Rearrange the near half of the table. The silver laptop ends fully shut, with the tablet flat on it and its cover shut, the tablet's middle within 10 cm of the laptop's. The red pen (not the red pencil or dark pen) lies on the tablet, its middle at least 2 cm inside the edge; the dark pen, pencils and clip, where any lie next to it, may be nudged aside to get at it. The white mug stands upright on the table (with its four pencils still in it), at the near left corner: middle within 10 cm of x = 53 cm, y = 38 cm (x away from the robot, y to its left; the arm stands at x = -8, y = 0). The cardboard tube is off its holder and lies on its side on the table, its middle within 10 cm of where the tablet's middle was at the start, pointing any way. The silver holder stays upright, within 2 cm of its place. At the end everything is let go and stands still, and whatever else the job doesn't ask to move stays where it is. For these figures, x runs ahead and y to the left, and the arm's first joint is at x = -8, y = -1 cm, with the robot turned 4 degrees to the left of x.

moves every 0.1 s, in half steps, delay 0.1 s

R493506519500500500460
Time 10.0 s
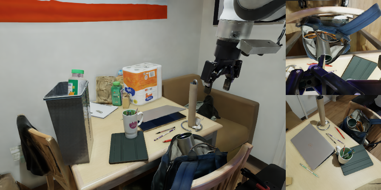C521 R558559382489599506412493453088e631497278

R486510536500500500460
R470522579502500499460
R457532616502500499460
R447542651501500497460
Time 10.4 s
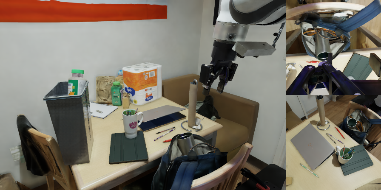C521 R555561388487599509412492453055e628492284

R442548674500498494460
R438550688499498492460
R436552695499498492465
R433554700499498492476
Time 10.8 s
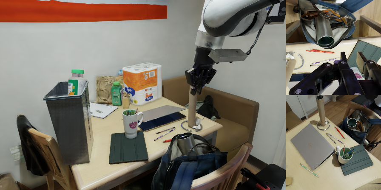C521 R546568410487599511411494454014e615480303

R433554700500496494486
R433552700502496493500
R431552700502496493500
R431552700505498494500
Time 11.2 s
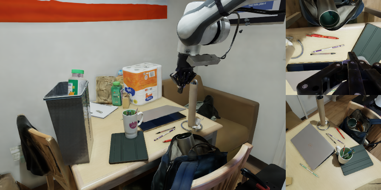C521 R537576436489599511411495455000e600476329

R431552700505498494500
R433558698505496494500
R432564696505496494500
R432580689505496494500
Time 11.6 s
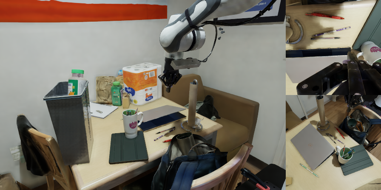C521 R527584460490599513411497455000e586482352

R435594684505496496500
R439614671505496496500
R441630659505496496500
R444646642505496496500
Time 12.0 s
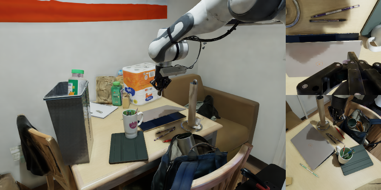C521 R520597479491599513411498455000e577493370

R448656628504496499500
R453658611
R458658599
R463642583504496501500
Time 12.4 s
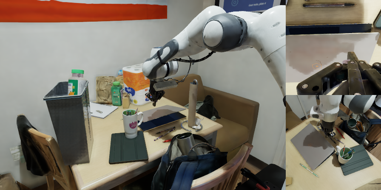C521 R514620493493599513411499455000e568513385

R468628571504496501500
R475602552505496503500
R483582539505496503500
R488558529505498503500
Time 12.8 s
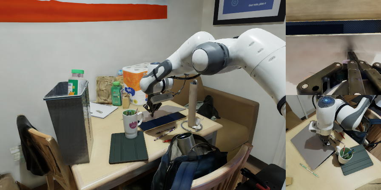C521 R511642500493599513411500455000e564531393

R492544521
R493530519
R493524517
R493520517
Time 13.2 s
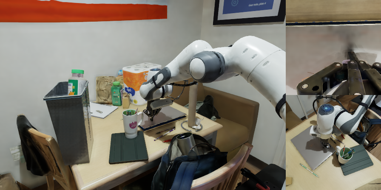C521 R511648501493599514411500455000e564537395

R495520516
R494520514
R494520514
R494516514
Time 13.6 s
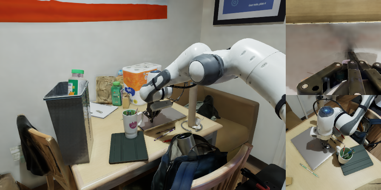C521 R510651501493599514411500455000e563539395

R495516512
R495516512
R497516509
R497516509
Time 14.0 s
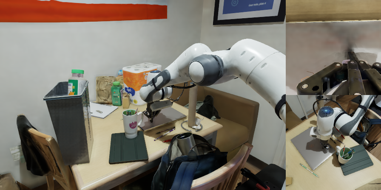C521 R510651502493599514411500455000e563539395

R497516509
R497516509
R498516507
R499516503
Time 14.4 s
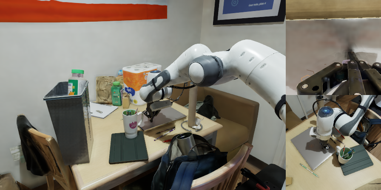C521 R510651503492599515411500455000e563540395

R500516500
R501516497
R501516497
R503516497
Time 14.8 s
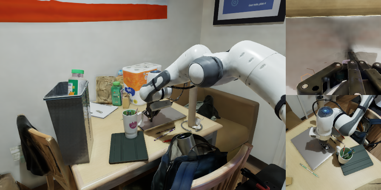C521 R509651503492598515411500454000e563541396

R503516497
R503516495
R503516495
R500496494501492502530
R497476490501488502530
R494430481504478505528
R494384475506470506518
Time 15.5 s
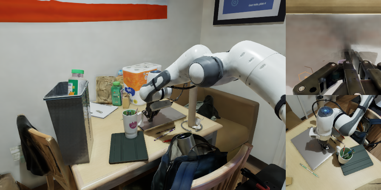C521 R508650504490598516413499450021e564539395

R487330460507460510508
R486292444507452510500
R478278419508442512500
R474284397509434514500
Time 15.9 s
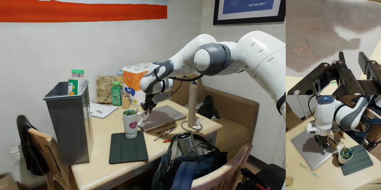C521 R503629504479596520426497433030e569527393

R464322375511430513500
R458358362511428513500
R458408362512434511500
R461442370512440511500
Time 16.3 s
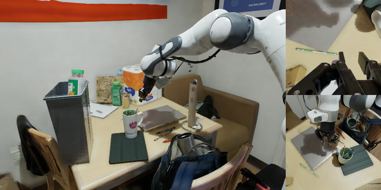C521 R495609494465592516450496414030e576512389

R474468391509454508500
R483482407508464504500
R495484426504474501500
R500482439504480501500
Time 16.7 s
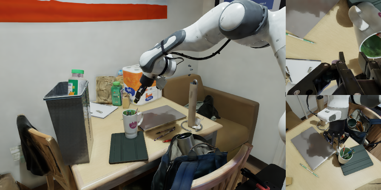C521 R487606483456589512471498404030e580507386

R508478451504488499500
R512476458501492497500
R513474462
R514474464
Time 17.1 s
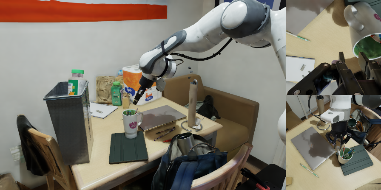C521 R486607481455588510476499403030e581506386

R514474464
R514474464
R512476467
R512478473
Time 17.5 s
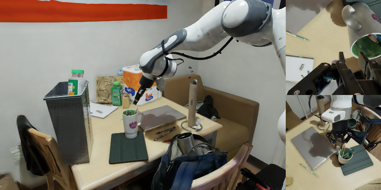C521 R487606479455588510477499403030e581505385

R511484482
R507492489
R505498496
R503504501
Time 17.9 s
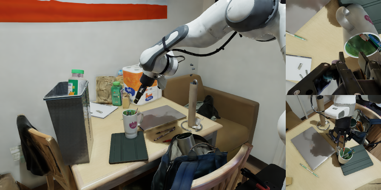C521 R488603476456589510478500403030e581501382

R499504504
R497504505
R495502506
R494502506
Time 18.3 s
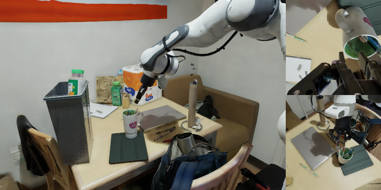C521 R489603476456589510478500402030e581502382

R494502506
R494502506
R494502506
R494502506
R486522509
R478544511
R466572513
R457592518
R456586520
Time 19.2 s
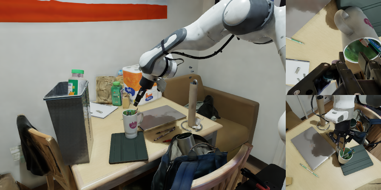C521 R486610475456590507478497402030e579506385

R459576523506502500500
R470552524506502500500
R478532524508502499500
R486514521508502499500
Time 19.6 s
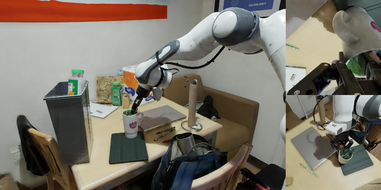C521 R481620476456589507478497402030e576512388

R493506517508502499500
R496502514506502500500
R498500513506502500500
R498500513506502500500
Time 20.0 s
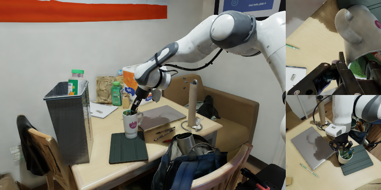C521 R480621477455589507478497402030e575514389

R497502511506502498500
R499502509
R497502505
hold
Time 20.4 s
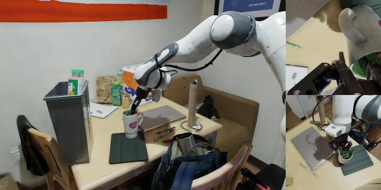C521 R480621478456589509479500402030e575514389

hold
hold
hold
hold
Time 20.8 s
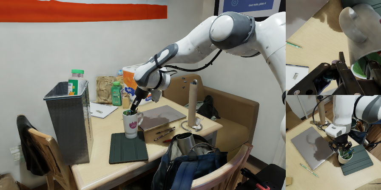C521 R480621479456589510477500403030e574514389

hold
hold
R502500499500500500470
R502500499500500500470
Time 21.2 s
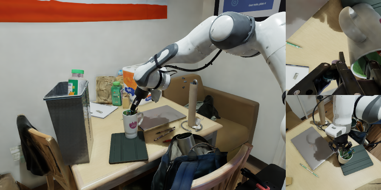C521 R480621479456589510477500403029e574514389

R502500499500500500473
R502500499500500500483
R502500499500498500493
R502502499500498500493
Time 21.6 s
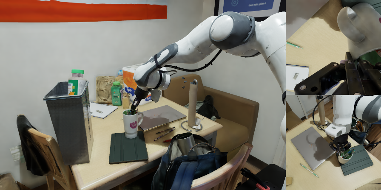C521 R480621479456589510477500403007e574514389

R502482499500498500493
R502462499
R504426492500502500493
R505390484500504500493
R516386438500524500493
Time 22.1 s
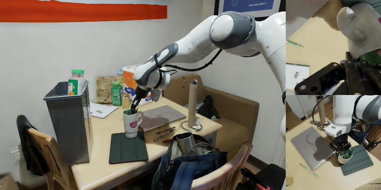C521 R480619479456589511477500403007e574513388

R528396390497540499493
R538426347497554499493
R549450325497562499493
R553464330499562498493
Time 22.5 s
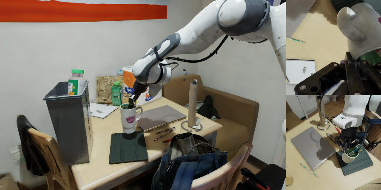C521 R479608466459589520456500410007e574500377

R556468346499558498493
R547466370500552500493
R538466389501546502493
R527468406501542502493
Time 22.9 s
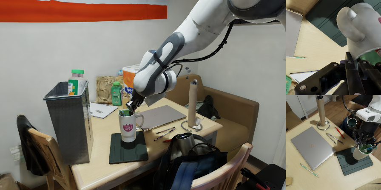C521 R483608447467590529434500425007e570490361

R517470415501540504493
R506472420501538504493
R497474423501538504493
R488476424501538504493
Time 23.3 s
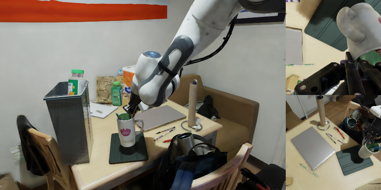C521 R483607437473590535423501437007e568487351

R482478424499538504493
R473480421499542503493
R466482419497546503493
R443484413498554501493
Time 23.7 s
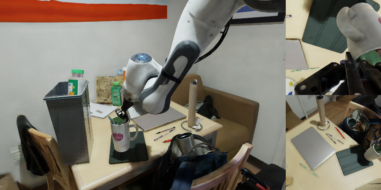C521 R477607424480589541411500455007e563486342

R420484412500562500493
R396488411502566499493
R380496414502570499493
R395530435502558499493
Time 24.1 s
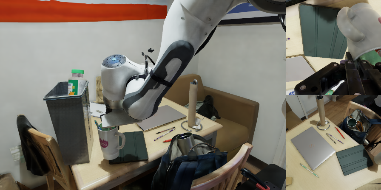C521 R464606408493589544401500484007e557488334

R416562453502548499493
R450582480499530498493
R477586499499520498493
R492570509497512497493
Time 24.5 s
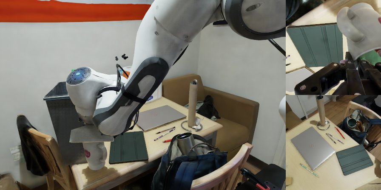C521 R455614401500589546400499501007e547495330

R494554508497508499493
R493534504496504501493
R492522502495504504493
R494510500495504504493
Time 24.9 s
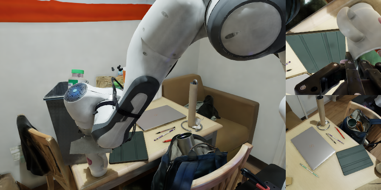C521 R454624402503588548400501503007e541501329

R496504499495504504493
R496502499494504502493
R497502499494502502493
R497502499494502502493
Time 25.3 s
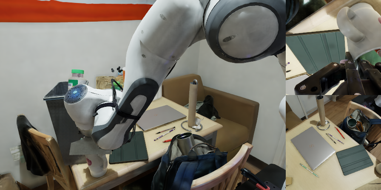C521 R454624403502588548400501504007e540502330

R497502499494502502493
R497502497494502502493
hold
hold
hold
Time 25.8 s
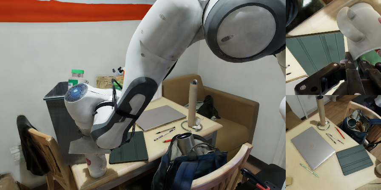C521 R454624403502589546400499506007e540502330

hold
hold
hold
hold
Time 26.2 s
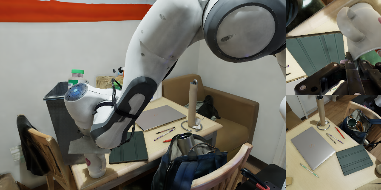C521 R453624402502589545400500505007e540502331

hold
R504500499500500500523
R504500499500500500523
R504482492500500500523
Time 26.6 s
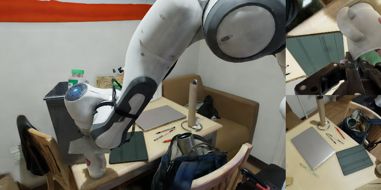C521 R453624402502589545400500505012e540502331

R504466486499500498513
R506436473
R509412462
R517406493501490496500
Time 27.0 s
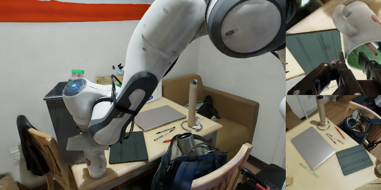C521 R452619401500589545400498504030e542500331

R524410530501478497500
R537444591503462497500
R548474638503452497500
R548498657504446499500
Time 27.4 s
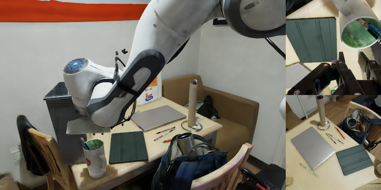C521 R452605410493589545401498489030e549494334

R543512654504444499500
R534514634504446499500
R522516617502448499500
R515518606500452500500
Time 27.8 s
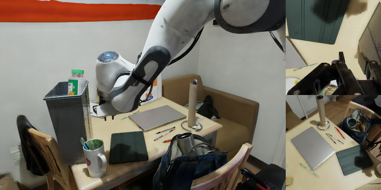C521 R458604435481588544407499462030e553494347

R509518606500454500500
R503520610502454499500
R500520613502456499500
R499524616502456499500
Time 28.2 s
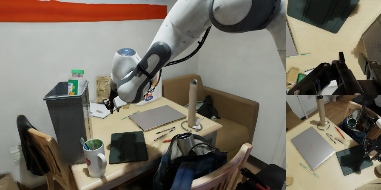C521 R462603451472588538419499442030e558497360

R496526619501456502500
R496536619501454502500
R496546621501452502500
R495568615498450501500
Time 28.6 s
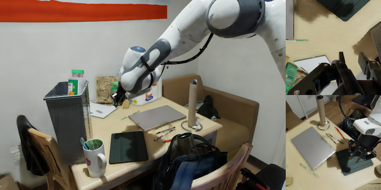C521 R464603467464587533432500426030e563502372

R493588609498446501500
R487626592496444501500
R483656579497444503500
R479672553497452503500
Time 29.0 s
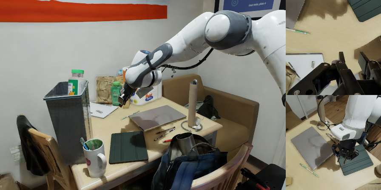C521 R467612482457587523455502411030e568516387

R474678531497458505500
R473660515497470503500
R475638506499478503500
R480606502498488501500
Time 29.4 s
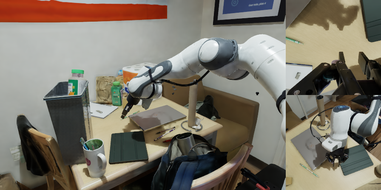C521 R466636487451586513476500403030e569536397

R483584499497494499500
R487564498
R488552495
R489540491
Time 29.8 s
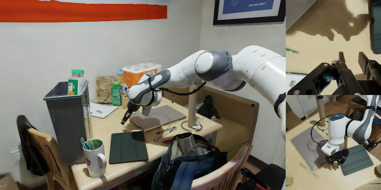C521 R465644488450586511477500403030e568545398

R491534490
R492530488
R492530488
R494530487
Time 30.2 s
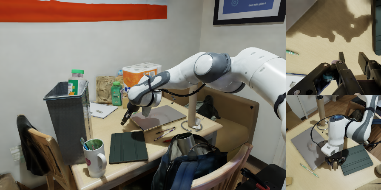C521 R465644489450586512477500403030e567546398

R493532485
R494528489
R498522494
R503512501
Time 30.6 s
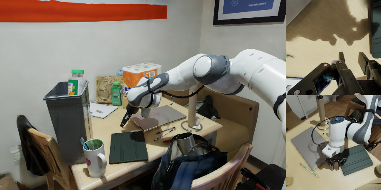C521 R463647487450586510479499402030e566548398

R504502505
R506496505
R503496501
hold
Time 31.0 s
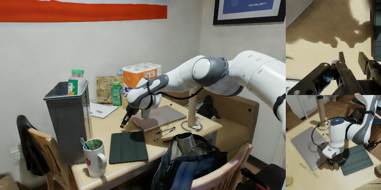C521 R464648487451587510479500402030e566549398

hold
hold
hold
R504498499
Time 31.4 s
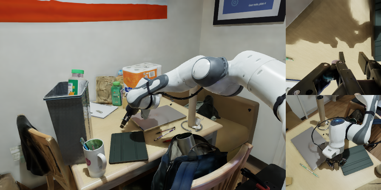C521 R463649487451587510478499402030e566549398

R504496499
R504496499
R501496497
R501496497
R501498497
hold
R503500497
R503500497
R503500497
hold
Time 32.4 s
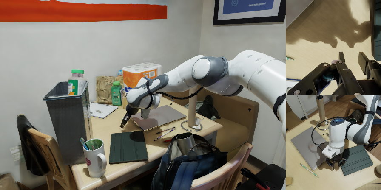C521 R464648487451587511478500402030e566549398

hold
hold
hold
hold
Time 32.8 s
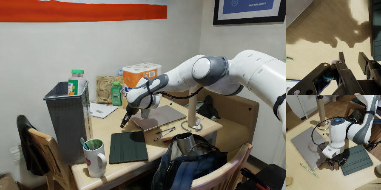C521 R464648487452587510478500402030e566548398

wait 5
R497512499
R497524499
R497536497
R497546497
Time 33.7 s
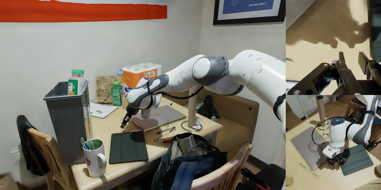C521 R464649486452587510478499402030e566549398

R498540492
R496530489
R495518483505500503500
R497510478506500505500
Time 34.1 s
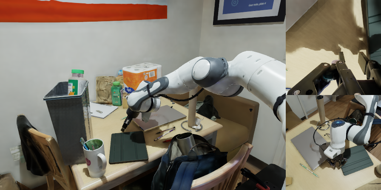C521 R465653484453588509478498402030e566549398

R500504473
R501504464
R503504457
R502504453
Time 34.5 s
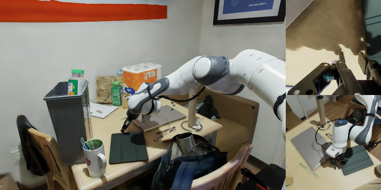C521 R465653483451586512478501403030e567547398

R503506449
R503508444
R503510442
R503512438
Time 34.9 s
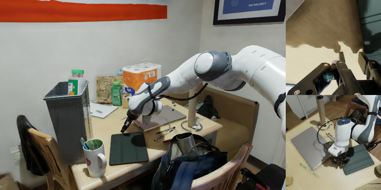C521 R465652480450586513478501403030e568544398

R504514434
R504516434
R505516437
R505516442
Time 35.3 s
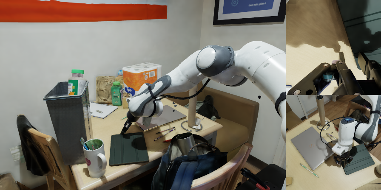C521 R466652473451586512478501402030e569539398

R505514444
R505514444
R505516442
R505516437
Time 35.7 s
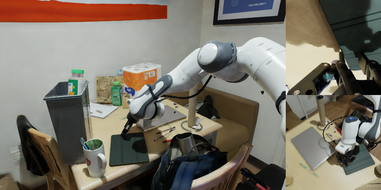C521 R466652469450586512478501402030e569536397

R506516439
R505516442
R505516444
R505516444
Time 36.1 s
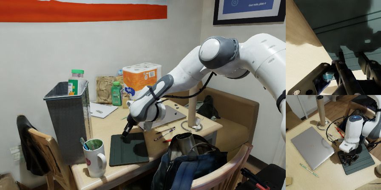C521 R467652462450586512478501402030e570532396

R506516446
R504516446
R502516453
R502516460
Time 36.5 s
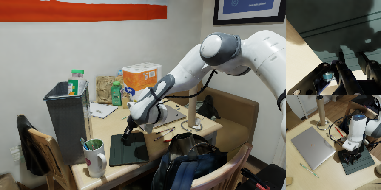C521 R468652457450586511478501402030e570530395

R498516482
R496514499
R492512528
R489510550
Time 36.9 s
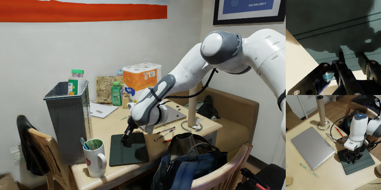C521 R468652455450586511479500402030e570528395

R489476552
R487442550
R483408507504500499500
R485382465508500498500
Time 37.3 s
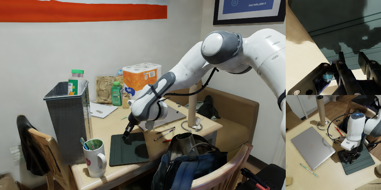C521 R469648461452587511478500403030e571527394

R489370411511502494500
R499366372513502489500
R510368354519504488500
R519368349521506487500
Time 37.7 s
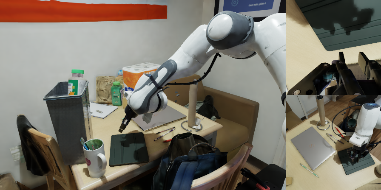C521 R466630448455588516478506403030e569510382

R522368352522506489500
R522370357522506491500
R520382372523506493500
R515398382521504493500
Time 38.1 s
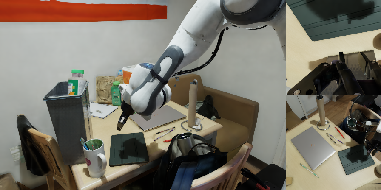C521 R469613428462589526476518405030e567492360

R509420396519502494500
R504440406519502494500
R502462420518502492500
R498474427520502490500
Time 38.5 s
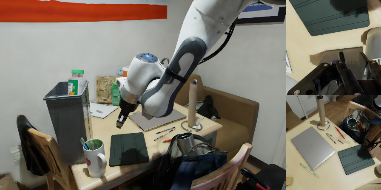C521 R472604413466587536474528408030e570483343

R493486431523502486500
R490492434527504485500
R486508431536504480500
R483522428543506478500
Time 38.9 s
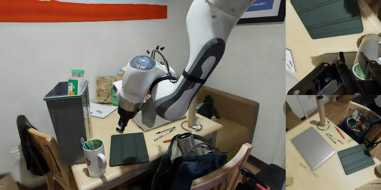C521 R475604403475585546473540412030e570481335

R480554424558508471500
R476584424569510466500
R469618428578510461500
R458642434581510458500
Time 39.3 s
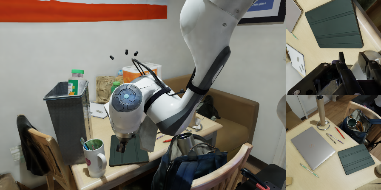C521 R480614391494572569476566429030e561486326

R448650443579508458500
R446656448573508460500
R445648459557506469500
R448638468545504475500
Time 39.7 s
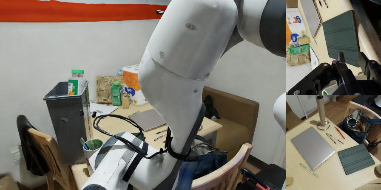C521 R480632383511542590489591459030e540504311

R452614482529500485500
R458592488516500491500
R463568489507500496500
R468552485
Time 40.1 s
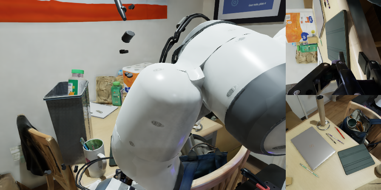C521 R478644383514529595495596471030e530522304

R474538483
R477532482
R479528481
R481528481
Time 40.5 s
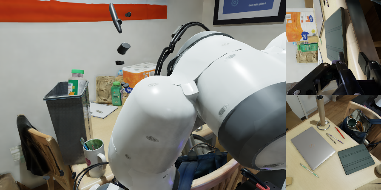C521 R476646384514529595494596472030e528526303

R483528478
R483528478
R484526482
R488518487
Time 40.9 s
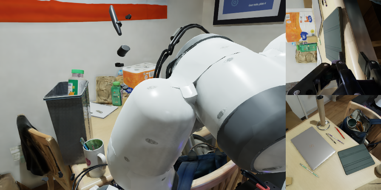C521 R476647382514529595494596471030e528527303

R492510494
R496502499
R499498503
R501494502
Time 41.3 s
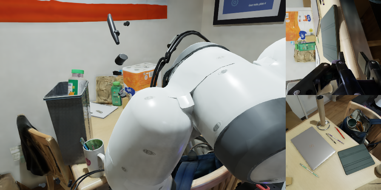C521 R474650381514529595495596471030e527529303

R503496501
R502496499
R503496497
R503496497
R503496497
R501496497
R501496497
R502476499496498501470
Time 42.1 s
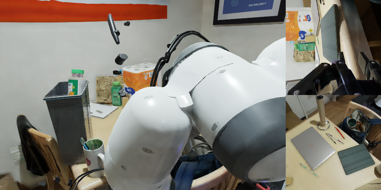C521 R474650381514529595495596471030e527529303

R502456499492496502470
R502414512478492505472
R502380525469486508483
R500352552454480513493
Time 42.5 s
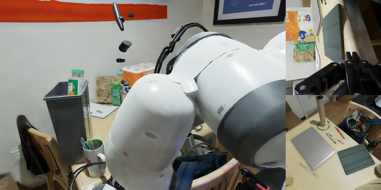C521 R473644381513532594494595468003e530522306

R508340573444476514500
R515354600433474515500
R519374618428472517500
R516418629430472518500
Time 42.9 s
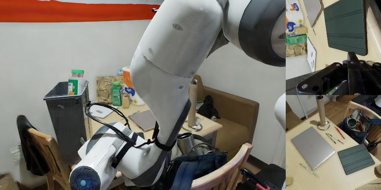C521 R470622394502555583492583445000e543499319

R511452635435472519500
R504494625447474517500
R498524612456478512500
R486544595463480510500
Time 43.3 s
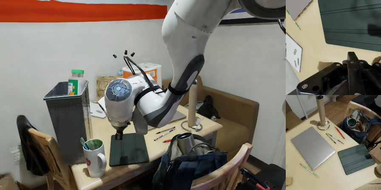C521 R473612419486580558494558419000e558489339

R473552586469482510500
R467556586471484509500
R466558591473484508500
R466560599472484511500
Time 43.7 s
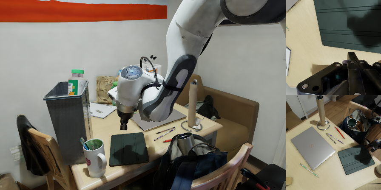C521 R473617431480588543498543410000e559493353

R467560607473486513500
R469564621469486514500
R468570632466486513500
R466574643462484514500
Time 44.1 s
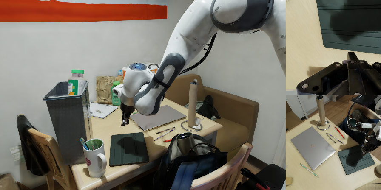C521 R472622447474592527503529404000e564501371

R462578651459484515500
R460578645459486515500
R458580637461488517500
R457590614469492514500
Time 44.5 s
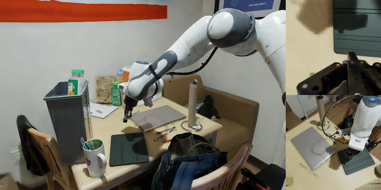C521 R471628466468595507511510401000e570518389

R458600593475494512500
R464600564484498509500
R470596543490500507500
R476580524495500504500
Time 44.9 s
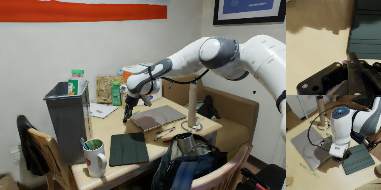C521 R469636476464593496514501401000e569535397

R480564515
R484544509
R489534506
R493528504
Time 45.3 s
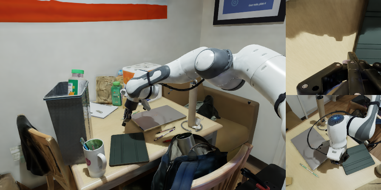C521 R467642478463593495514500401000e567543398

R495528504
R497530503
R496532501
R496530501
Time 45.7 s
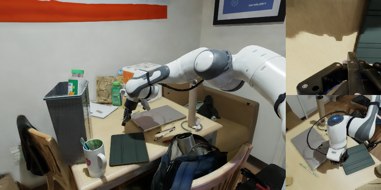C521 R466643478462593494514500401000e566544398

R499522503
R501510504
R502500506
R503494503
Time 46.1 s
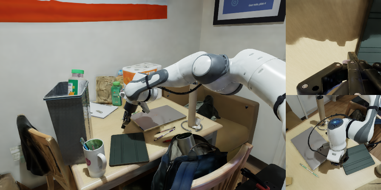C521 R466646478463593495514500401000e565547397

R503494501
R504498499
R503498497
R503498497
R503498497
R503498497
R503498497
R503498497
R503510497
R501524497
R501536496
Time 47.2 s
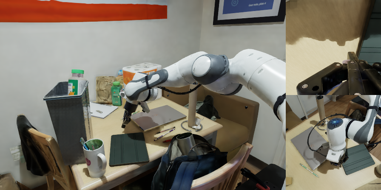C521 R466646479463593495514500401000e565548397

R499548496
R496550493
R494548494
R493534490
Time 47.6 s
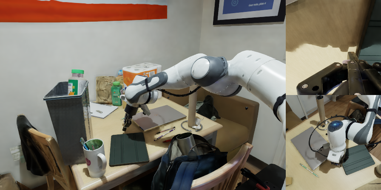C521 R467651477465593493514498401000e564549397

R491522486504504505500
R493512479504504505500
R497508471
R501504462
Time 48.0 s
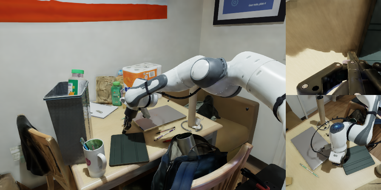C521 R466654476464593495514500401000e564549397

R504502455
R505502444
R507504437
R507504431494502500500
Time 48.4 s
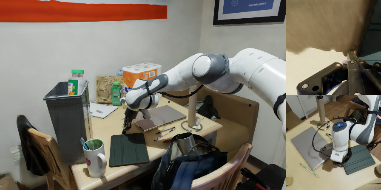C521 R467654474463593497514503401000e565546398

R509506428493502498500
R507506424493502498500
R509508422493502498500
R508510418493502498500
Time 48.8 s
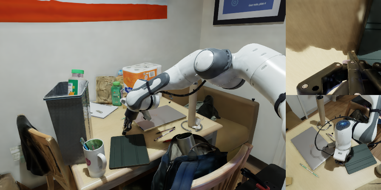C521 R467653470462593497514503401000e567542397

R509514415493502498500
R510516413491502499500
R510518411491502499500
R509518415493504498500
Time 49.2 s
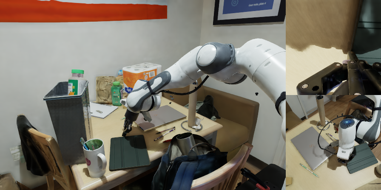C521 R468652465462593498514503401000e568537397

R510518413491502499500
R509518409491502497500
R508518407491502497500
R508518413491502499500
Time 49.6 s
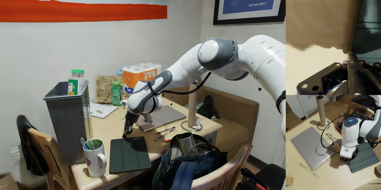C521 R468652460462593498514504401000e569533396

R506518420491500499500
R504516440491500499500
R501516458491500499500
R498514473491502499500
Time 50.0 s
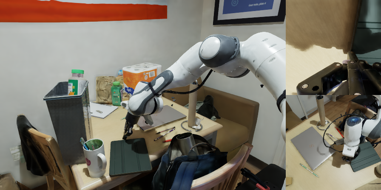C521 R469652458462593498514504401000e569531396

R496512489491502499500
R496512495491502499500
R494512500493500498500
R492512501494500500500
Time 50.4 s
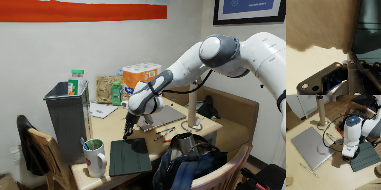C521 R470652458463593497514502401000e569531396

R489510499
R487510500
R487510498
R487510498
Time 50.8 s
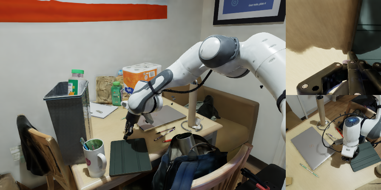C521 R470652458464593495514501401000e569532396

R487510498
R487510498
R487510498
R487510498
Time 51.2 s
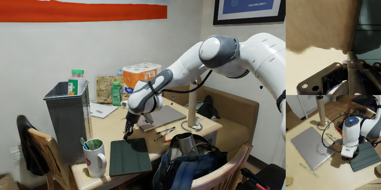C521 R470652458464593495514500401000e569532396

R487510498
R487510498
R487510498
R487510498
R485490500501502502530
R486470502501502502530
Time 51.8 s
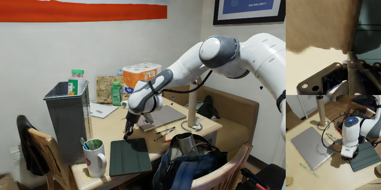C521 R470652458464593494514499401002e570532396

R489430491504502501528
R494394481506504500518
R507372437515508495508
R525362393524514490500
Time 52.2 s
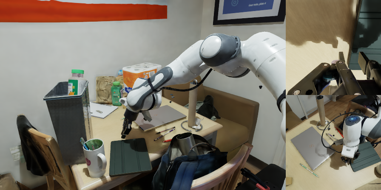C521 R466644458462592497513502401030e569526393

R541364353533518485500
R557368331540520481500
R568374331542522480500
R573374340541522483500
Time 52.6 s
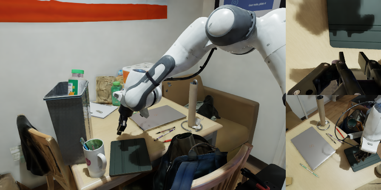C521 R465631441467594510508513401030e567509380

R572378356538520488500
R567386368533520492500
R562394371532518494500
R558402372530518495500
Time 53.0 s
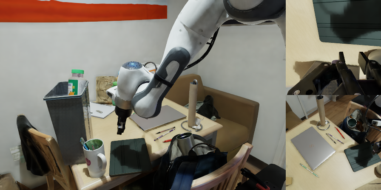C521 R470616422477592531502532405030e564491356

R558414371532520494500
R556422367536522493500
R554450372543524491500
R550474379549526489500
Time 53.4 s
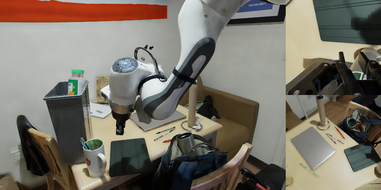C521 R474604402488585550495550414030e569483340

R544526400558530486500
R535570418566532483500
R522618449568530483500
R504656473568528483500
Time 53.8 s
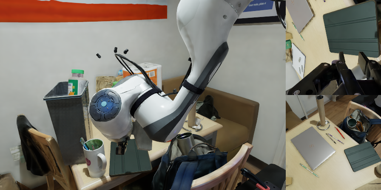C521 R481607388504569572490572431030e565484332

R488672495564526484500
R481678506562524484500
R476658512549518491500
R475638514540514494500
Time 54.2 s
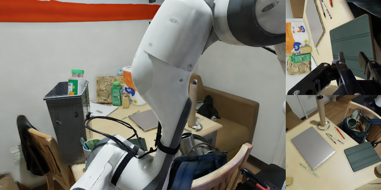C521 R484630385522543587491590458030e539503328

R478600515527508498500
R480570517517506501500
R485540511509504503500
R488522508506502505500
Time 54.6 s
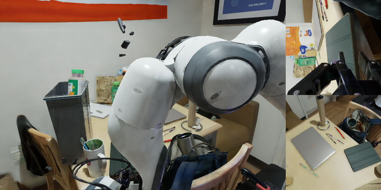C521 R482648387527530591494595471030e526525325

R492508502
hold
hold
R501496497
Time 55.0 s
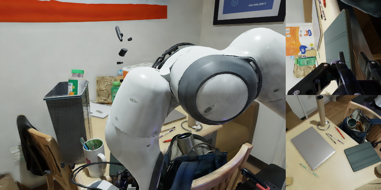C521 R481650387528529592493596472030e524528325

R502496499
hold
hold
hold
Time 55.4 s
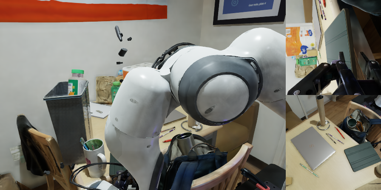C521 R480649387527529592491596472030e524528325

R504500499
R504500499
R504500499
R504500499
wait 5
R504502513498500501520
R509508529498500501520
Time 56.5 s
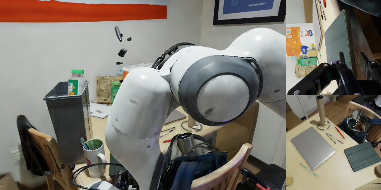C521 R481649387527529592492596473031e524528325

R514514550498500501518
R517524568498498501508
R515530573
R512534572
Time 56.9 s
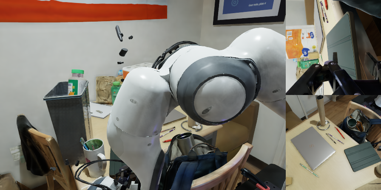C521 R484650393529527592492596474050e524528326

R506532559496496501500
R502530547496496501500
R496526533496494501500
R491524526496494501500
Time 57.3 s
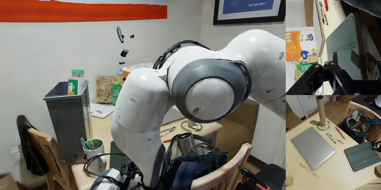C521 R487652402530528591492596473050e524529330

R491522518496494501500
R490520514496494501500
R488518510498494501500
R488518510498494501500
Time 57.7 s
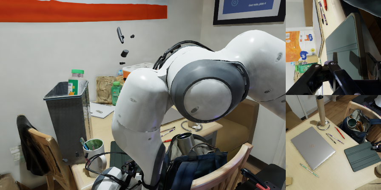C521 R487652403530528591492596473050e524529330

R488518510498494501500
R488518510499494503500
R490516509
R494512506
R495508504
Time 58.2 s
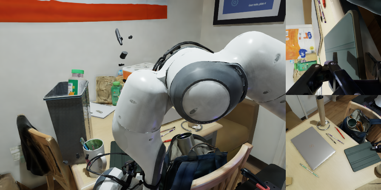C521 R487654404527528592492596473050e524530331

R494502500
R493500498
R495500497
hold
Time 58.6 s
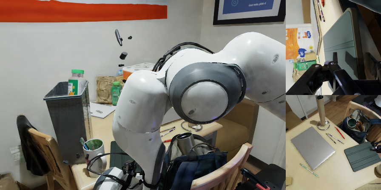C521 R486655404527529592491596472050e524530332

hold
hold
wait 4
R502498499499500498460
R502498499499500498460
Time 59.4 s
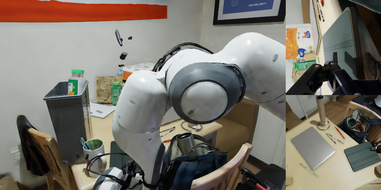C521 R486655404527529592491596472048e524531332

R502498499499500498460
R502498499499500498463
R501496502499500498473
R501494502500500500477
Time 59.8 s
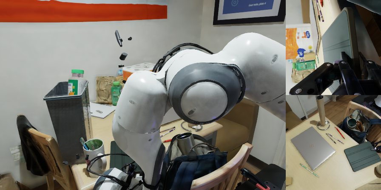C521 R486655404527529592492596472023e524530332

R510478505500500500477
R521460508500500500477
R538430513
R554400517
R564374522
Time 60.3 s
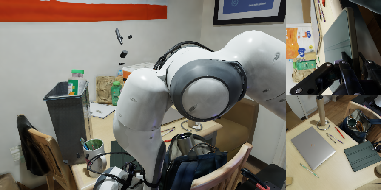C521 R487651404526529592492596472020e526526332

R570358522498502501480
R571352526498502501482
R574352529498504501486
R568362556498506501486
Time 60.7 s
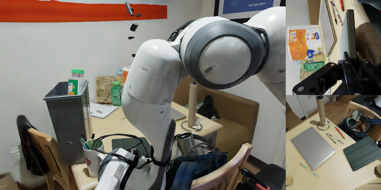C521 R493635408528529592492596472014e533513333

R559364586501506502486
R543382621501508502490
R533402645503510501490
R529422659503510501490
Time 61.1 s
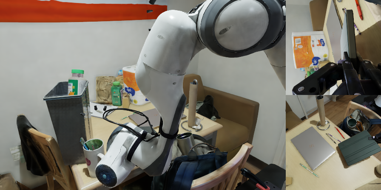C521 R500622423533531589491595471014e540503339

R525438664504512501490
R521448665505510503490
R519454666507510502490
R519464666508510499490
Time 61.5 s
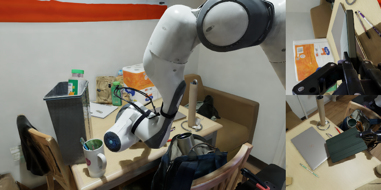C521 R507617447539533586488595470014e543503348

R522470667508510499490
R524478669508510499490
R527484670508510499490
R530486673510510499490
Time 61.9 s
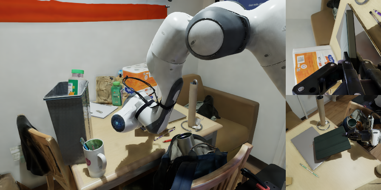C521 R513617467544533583486594470014e543508357

R530486673510510499490
R527496664510508499490
R522504655508508499490
R508526617508506499490
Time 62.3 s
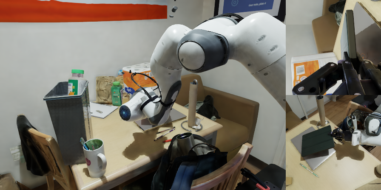C521 R523620493550532581484595472014e544519370

R496542585508504499490
R482544550508502499490
R473538527508500499490
R470518518508500499490
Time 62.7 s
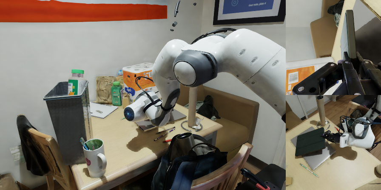C521 R526630501551532580485595472013e544530376

R474500517509500501490
R480494515508500504490
R483492512506500505490
R487490511506502505490
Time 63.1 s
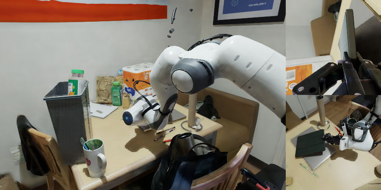C521 R524631502551530580486595473013e542534377

R488490510506502505490
R488490510506502505490
R488490508506502505490
R490490507
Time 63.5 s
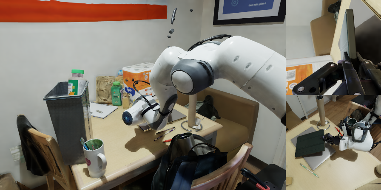C521 R523631503552530580485595473013e542534377

R492490507
R495490504
R496490501
R498490501
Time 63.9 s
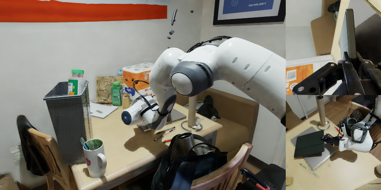C521 R523631503551530580484595475013e542535377

R499490498
R500490500
R502492499
R504494499
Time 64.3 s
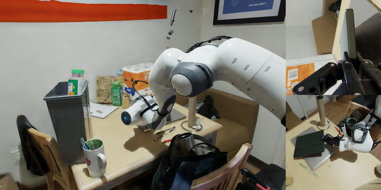C521 R522631504551529581484596476013e542536377

R503496497
R503498497
R503498497
R503498497
R503498497
R503498497
R503498497
R503498497
R503498497
R501512496492500502531
R499526492485500507531
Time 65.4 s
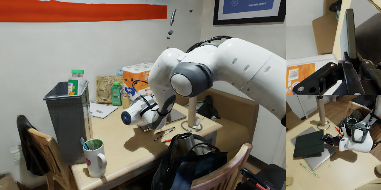C521 R522630504551529581484596476013e542535377

R497540490479500513531
R496558489471500515522
R498576486466498517513
R495582485463496516500
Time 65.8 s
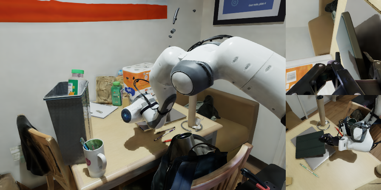C521 R522632503551535579479594472043e543535378

R491578480465496515500
R486570475467496515500
R478554465474496510500
R472538457479496507500
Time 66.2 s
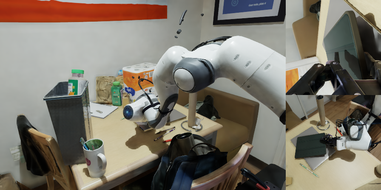C521 R522640502548546575472589463045e545534380

R465520448484496503500
R462506441486496502500
R468466432490502503500
R474430426494508506500
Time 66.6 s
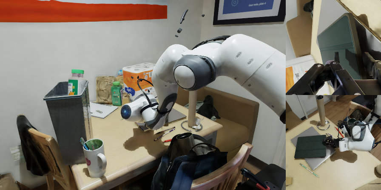C521 R517640497546550573470587460045e545532379

R492434416504530520500
R508460405510548532500
R520498397517562541500
R524522398521568546500
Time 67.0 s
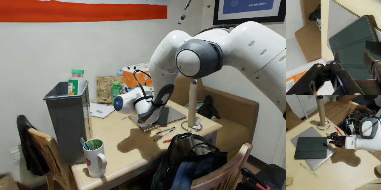C521 R515625487554550568453585475045e544522373

R522532405523570547500
R520532410523570547500
R515532415524572549500
R514530418524572549500
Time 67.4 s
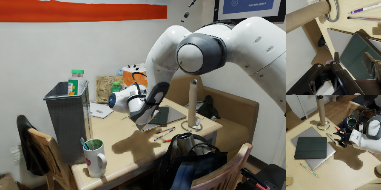C521 R519625475564554555431571510045e544519369

R511532421524572549500
R507532424526572548500
R506536427526572548500
R504538427526572548500
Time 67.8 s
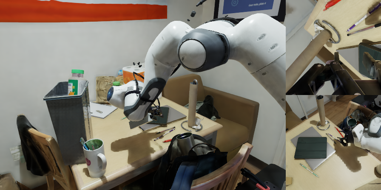C521 R521626466567562540427548548045e544516368

R501540430526572548500
R500540435526572548500
R499542444524568549500
R497544451523564547500
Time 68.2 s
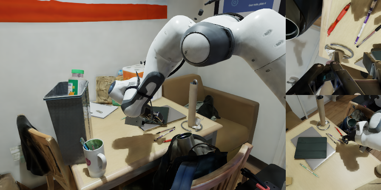C521 R522628458565570528440525576045e546513367

R497544459520554542500
R497544463517546539500
R500550475512532530500
R507556481505522523500
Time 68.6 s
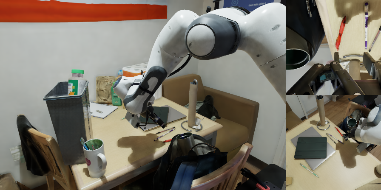C521 R522630453559578520461505592045e548510367

R507556487501512516500
R504554492498506513500
R496544495497502511500
R491536497497500509500
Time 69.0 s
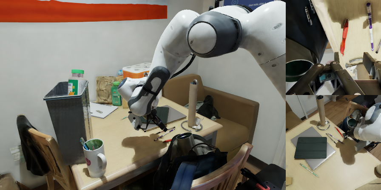C521 R525634452556580519469500595045e550508367

R486532496497500509500
R486530496495500510500
R486530496495498510500
R487530498494498508500
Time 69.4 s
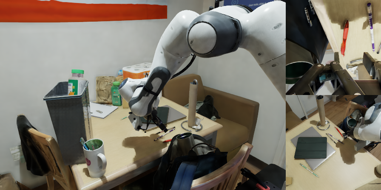C521 R525635452555581519470499595045e550508367

R491526499495498506500
R491520499495498504500
R494516500
R494510502
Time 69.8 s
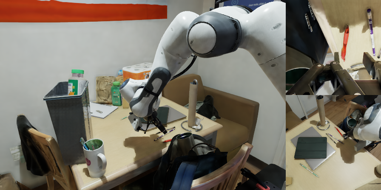C521 R524638451553583517470499595045e550509367

R497506503
R495502506
R495498506
R495498506
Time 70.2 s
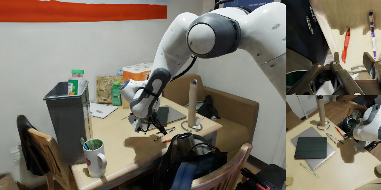C521 R524638451553583517469500595045e550509368

R499498503
hold
hold
hold
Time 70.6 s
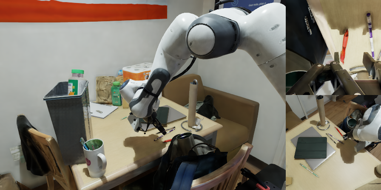C521 R523638451552583517469500595045e550510368

R511510503499500498483
R518524505500500500483
R530546509500498500485
R540562513
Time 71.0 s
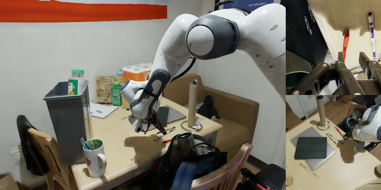C521 R525641452553583517469501595028e550511369

R542566514
R542562514
R535546512
R528534510504496499500
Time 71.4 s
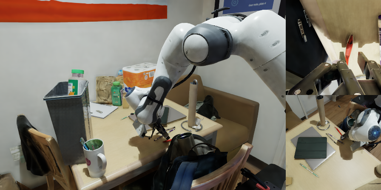C521 R530650453553584515470502595028e549515372

R519520509504494499500
R515512508506494498500
R511506507506494498500
R511500507506494498500
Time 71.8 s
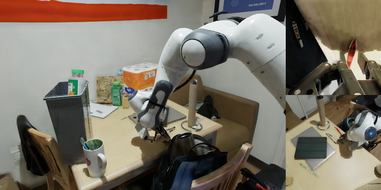C521 R532654454553584515470502595028e548517374

R508498506506496498500
R508496506506496498500
R508496506506496498500
R508496506506496498500
R508496504
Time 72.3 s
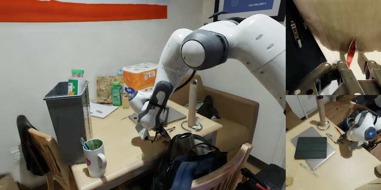C521 R533654455553583516468502595028e548517374

R506498498
R503496497
R501496496
R499494496
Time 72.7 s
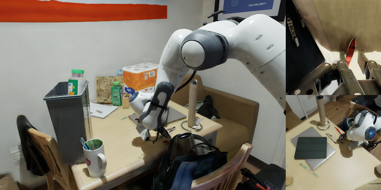C521 R534654455553583518467500595028e548517373

R499494496
R499494498
R502494499
R502496499
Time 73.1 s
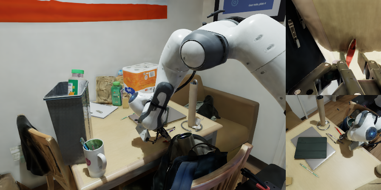C521 R533654455553583518468500595028e548517373

R502496499
hold
hold
hold
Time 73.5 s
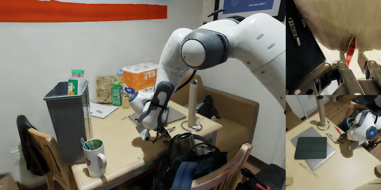C521 R534654455553583518468500595028e548517373

hold
hold
R500502500498500501472
R500502500498500501472
R500502500498500501474
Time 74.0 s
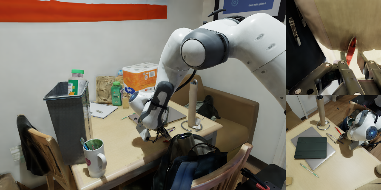C521 R534654455553583518468500595015e548516373

R500502500498500501485
R500480500498500501490
R499460498498500501490
R494420514498494501490
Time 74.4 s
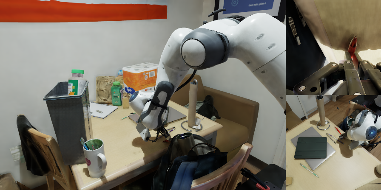C521 R534653455553583518468499595010e549516373

R492388528497488499490
R480390576497470499490
R470406617497454497490
R460438653497444497490
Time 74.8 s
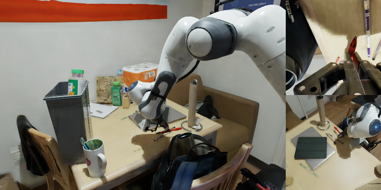C521 R530640461550584523460499592010e552511371

R451466677499438496490
R442496693499434496490
R435516699499432496490
R431536694501434496490
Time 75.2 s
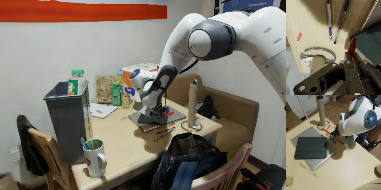C521 R525630488539584538432499573010e555515378

R431546686501438497490
R440564653501448497490
R445580624501460497490
R457584583501474497490
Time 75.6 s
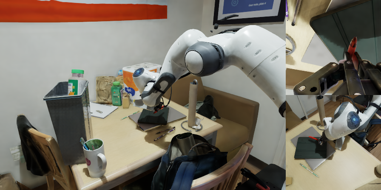C521 R519634510529584547415500552010e556529387

R463582554502484499490
R468566531502490499490
R471552522502492499490
R476534516502494499490
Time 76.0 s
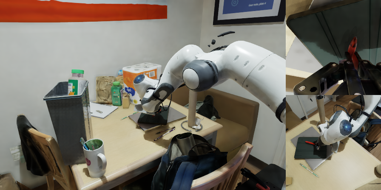C521 R517643515527583548412500548010e557541392

R481522514
R485516511
R486514509
R488514508
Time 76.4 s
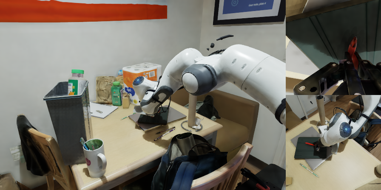C521 R516644515527583549412500548010e556544392

R490516507
R491516505
R493512504
R495506504
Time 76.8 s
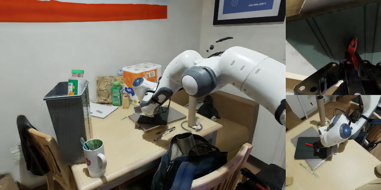C521 R515646516526583550411500546010e556546392

R498504501
hold
R501504497
R503504497
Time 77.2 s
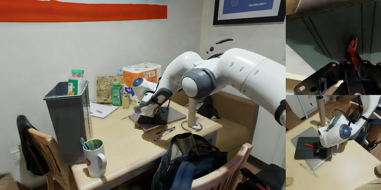C521 R514646517526583550411500546010e556547392

R503504495
R503504495
R503504495
R503504495
R503504495
R503496495498500501540
R503488495498500501540
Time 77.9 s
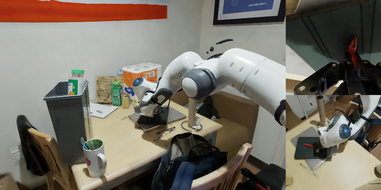C521 R514646517526583550411500546010e556547392

R506470492498500501540
R507446489500500500540
R517408476500496500540
R527374458500494500539
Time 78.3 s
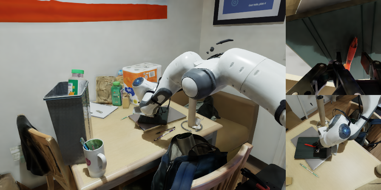C521 R515644517525583550411500546049e557543392

R543358432500484500529
R559356408499478498520
R577362379499470498510
R591370358499464498500
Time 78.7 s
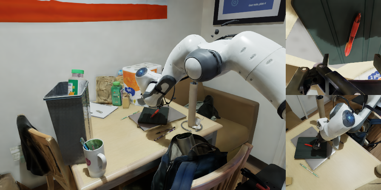C521 R518629514522582553409499541078e559528388

R598372339498460501500
R603376322498458501500
R601374315496456501500
R595372310496454501500
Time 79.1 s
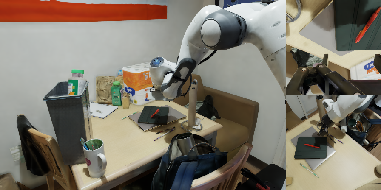C521 R533611500513581558402500522078e570501375

R588376321497454503500
R581382334499454503500
R577398358499456504500
R571410381501458504500
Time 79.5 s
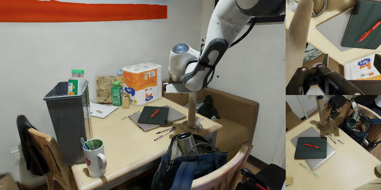C521 R545597485504581558400500505078e582486361

R559428408501462504500
R546440427501466504500
R532452442501470504500
R525460452503472503500
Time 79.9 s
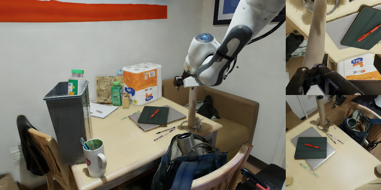C521 R557587476493581558401500488078e594479350

R519464460503474503500
R521466466505476503500
R520466471505476503500
R519466473505476503500
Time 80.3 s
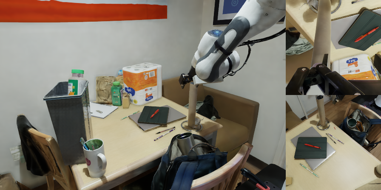C521 R562584475488582557402499480078e596478346

R516466476505476503500
R515466481505476503500
R518468484505474503500
R519470488503474501500
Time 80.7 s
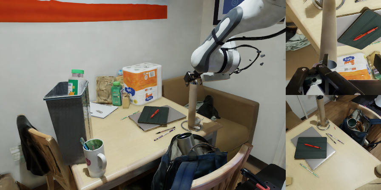C521 R568581476482580557404500471078e598477344

R523468495503472501500
R525466505503470503500
R530464516503468503500
R533466525503466503500
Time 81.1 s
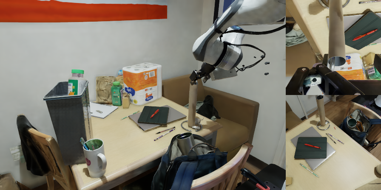C521 R573579477477580555408501461078e599477343

R527468527503470503500
R524474528503474503500
R514484523503480501500
R506492519502484499500
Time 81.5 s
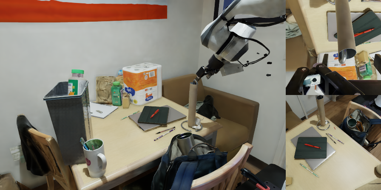C521 R580575482468579552414499449078e600477344

R499498511501490497500
R497500505499494498500
R496500499
R497498497
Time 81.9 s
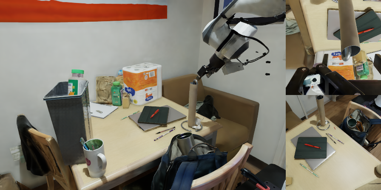C521 R580575484467579552416500446078e599477346

R496496495
R496496495
R498496494
R498496494
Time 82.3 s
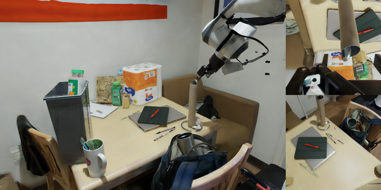C521 R580575484467579551416500446078e598478346

R498496494
R498496494
R499496496
R499496496
R499498496
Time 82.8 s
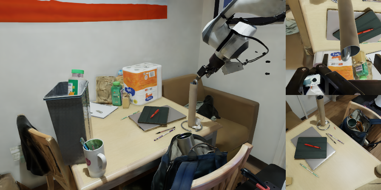C521 R580575484466579551416500445078e599477346

R499498496
R499500496
R501502496
R501504496
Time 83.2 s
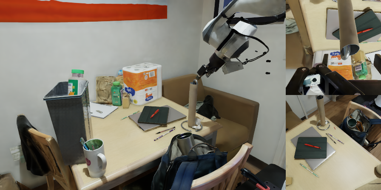C521 R580574484466579551417500445078e599477346

R501504496
R499504496
hold
hold
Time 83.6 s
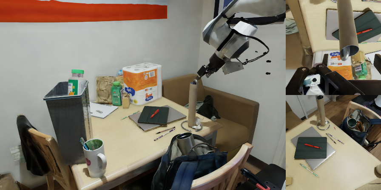C521 R580575483466579551417500445078e599477345

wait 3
R494512508
R486526515
R474548529
R463570543
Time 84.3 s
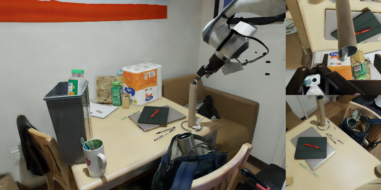C521 R578576483464579551417498445078e597478347

R463580554
R466582563500500494500
R476572562500500494500
R485560559
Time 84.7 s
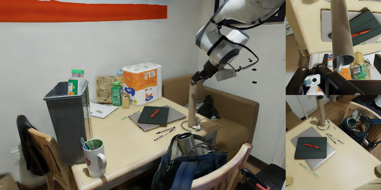C521 R572585486465579550417498445078e589481353

R493546551
R494534542
R496524535
R498518528
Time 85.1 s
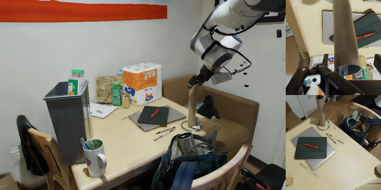C521 R571590490467580550416500445078e583484358

R499514523
R498514521
R498514520
R498514520
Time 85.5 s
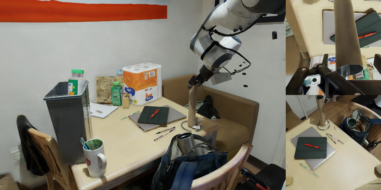C521 R571590491466579551416500445078e582484359

R499514517
R500512513
R501506508
hold
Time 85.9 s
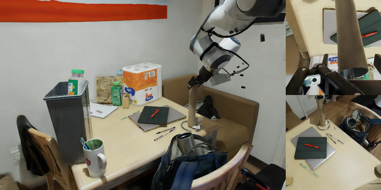C521 R571592493466579551417500445078e581486361

hold
R499496496
R499496496
R501496496
R501496496
R501496496
R499496496
R498496494
R498496494
R498498494501500502460
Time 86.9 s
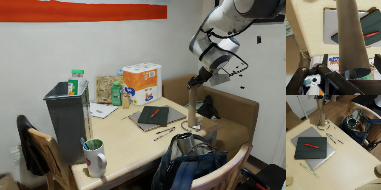C521 R571592494466579551417500445078e581486361

R498498494501500502460
R500500494500500500460
R500502494500498500460
R500502494500498500460
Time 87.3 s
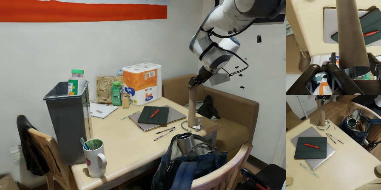C521 R571591494466579551416500445045e581486361

R499502496500500500460
R499482498500500500460
R500462500500500500460
R500418500
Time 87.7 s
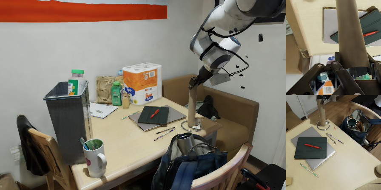C521 R571591493465579551417500444044e582485360

R502382499
R501352497
R500338494
R499334492
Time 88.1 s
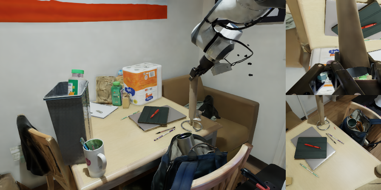C521 R571572494466579552418502443044e590481353

R500336494
R499338496
R499340498496504501490
R501340502496506499490
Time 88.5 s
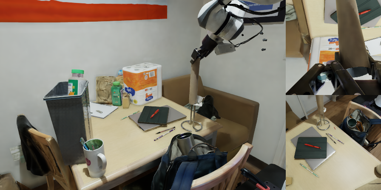C521 R571550493464578552418500443044e599477345

R501340504495506497490
R500340506497506497490
R499342509496506495490
R489356506492514496490
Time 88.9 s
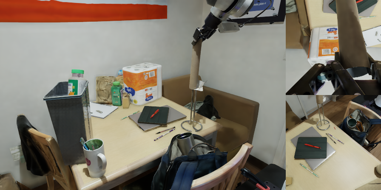C521 R571526492462577551419499442044e606476340

R482368504486520496490
R453452492474534498490
R432528484465546496490
R414602481457558497490
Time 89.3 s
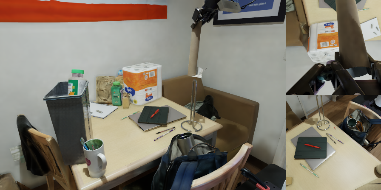C521 R565509487463580547414491449044e605476340

R403640478453562496490
R400656475451566499490
R401658473453566498490
R402654470453566498490
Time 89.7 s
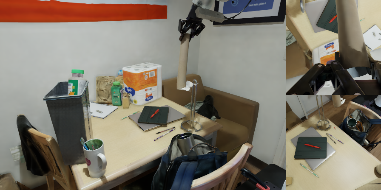C521 R551526482471589536406480473044e599477342

R402650468453566498490
R399648467456566499490
R395646466456566501490
R390646464454564502490
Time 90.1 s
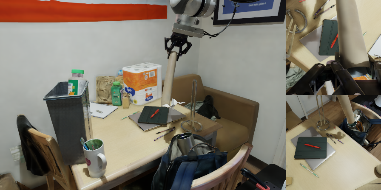C521 R533550473478596520404475510044e588479348

R388646464454564502490
R386646465456562501490
R383642470456562499490
R381642469456562499490
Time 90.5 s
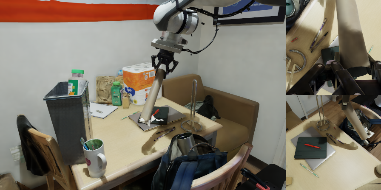C521 R519568465477597505410476538044e579483353

R379642469458562499490
R377642470457560497490
R377642470457558497490
R387642475461554498490
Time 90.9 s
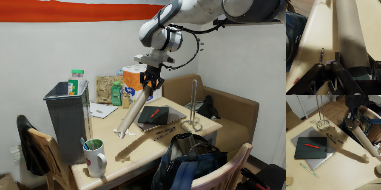C521 R501588456472596490425485564044e568490359

R402644483463550497490
R434640498473538496490
R462634514482528495490
R488624527490520495490
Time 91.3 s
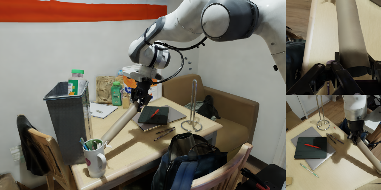C521 R487606450468592479439496579044e559499365

R500614532496514495490
R512610538498512494490
R519608540501508496490
R524610543501506496490
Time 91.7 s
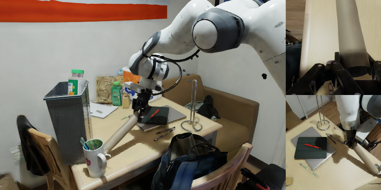C521 R489622452468592478443500582044e555506371

R526612542
R523612541
R518616538
R513614534
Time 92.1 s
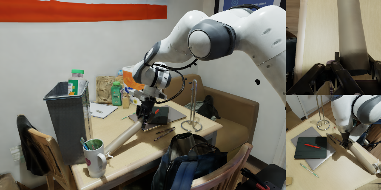C521 R494634455467592478443500582044e554512375

R510614531
R507604527
R504594526
R502576525
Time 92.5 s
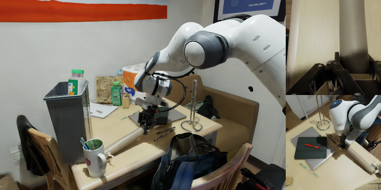C521 R496645457468592478443500582044e553518379

R501564523
R498548521
R498540520
R499534517
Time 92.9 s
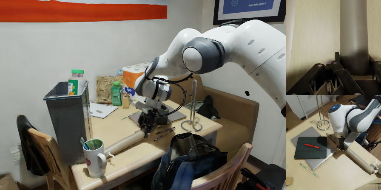C521 R496649458468592478443500582044e553521381

R499532515
R500532515
R500532513
R500530513
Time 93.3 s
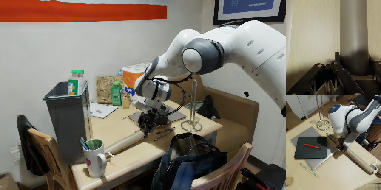C521 R496650458468592478443500582044e552523381

R501524510
R500514506
R499504504
R499496503
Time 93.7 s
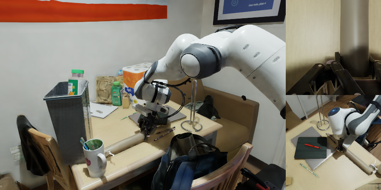C521 R496654459469593479444500583044e552525382

R500492500
R501492497
R503494495
R503496495
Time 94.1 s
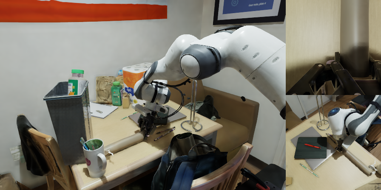C521 R495653460469593480445500584044e551526382

R505496494
R505496494
R505496494
R503496495
R503496495500498500540
R503496495500498500540
R508478498500498500540
R513458500498498501537
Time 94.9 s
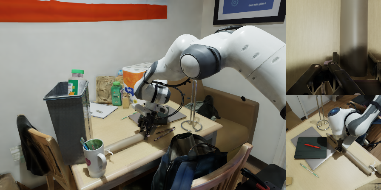C521 R495653460468593480445500584055e552525382

R523422505498498501528
R532394509497498499518
R543366509497498499508
R549348510
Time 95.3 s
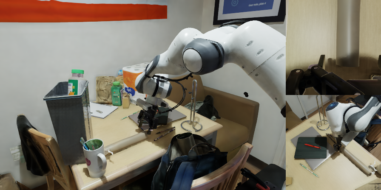C521 R497641464468592480445499583088e555519381

R552346505
R553352502
R548374499
R541396497
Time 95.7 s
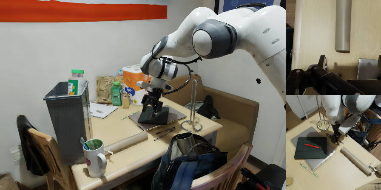C521 R504618467467592480444499583088e561509377

R532426496
R523446495
R517468495
R513478494
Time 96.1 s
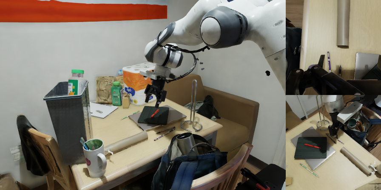C521 R508607467467592479444499583088e564503375

R511490494
R509496495
R507498496
R507500496
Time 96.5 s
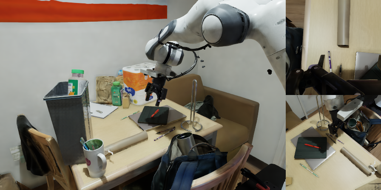C521 R508605467467592479444499583088e565502374

R507500496
R505500496
R503498497
hold
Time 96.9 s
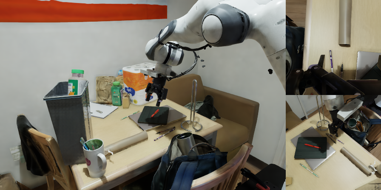C521 R509606467468592479444500583088e565502374

hold
hold
hold
hold
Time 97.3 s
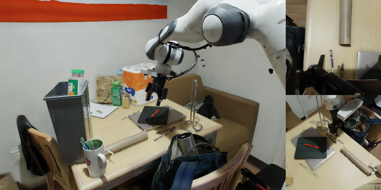C521 R509605467468592478444500583088e565502374

hold
hold
hold
hold
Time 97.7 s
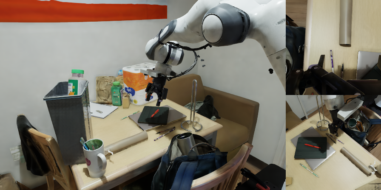C521 R509605466468592478444500583088e565502374

hold
hold
hold
hold
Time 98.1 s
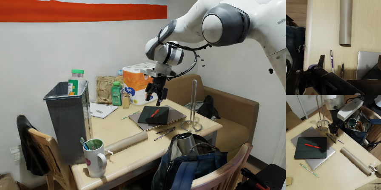C521 R509605466469592478444500583088e565502374

hold
hold
hold
hold
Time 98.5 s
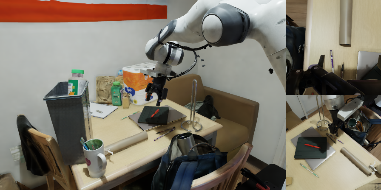C521 R509605466469592478444500583088e565502374

done
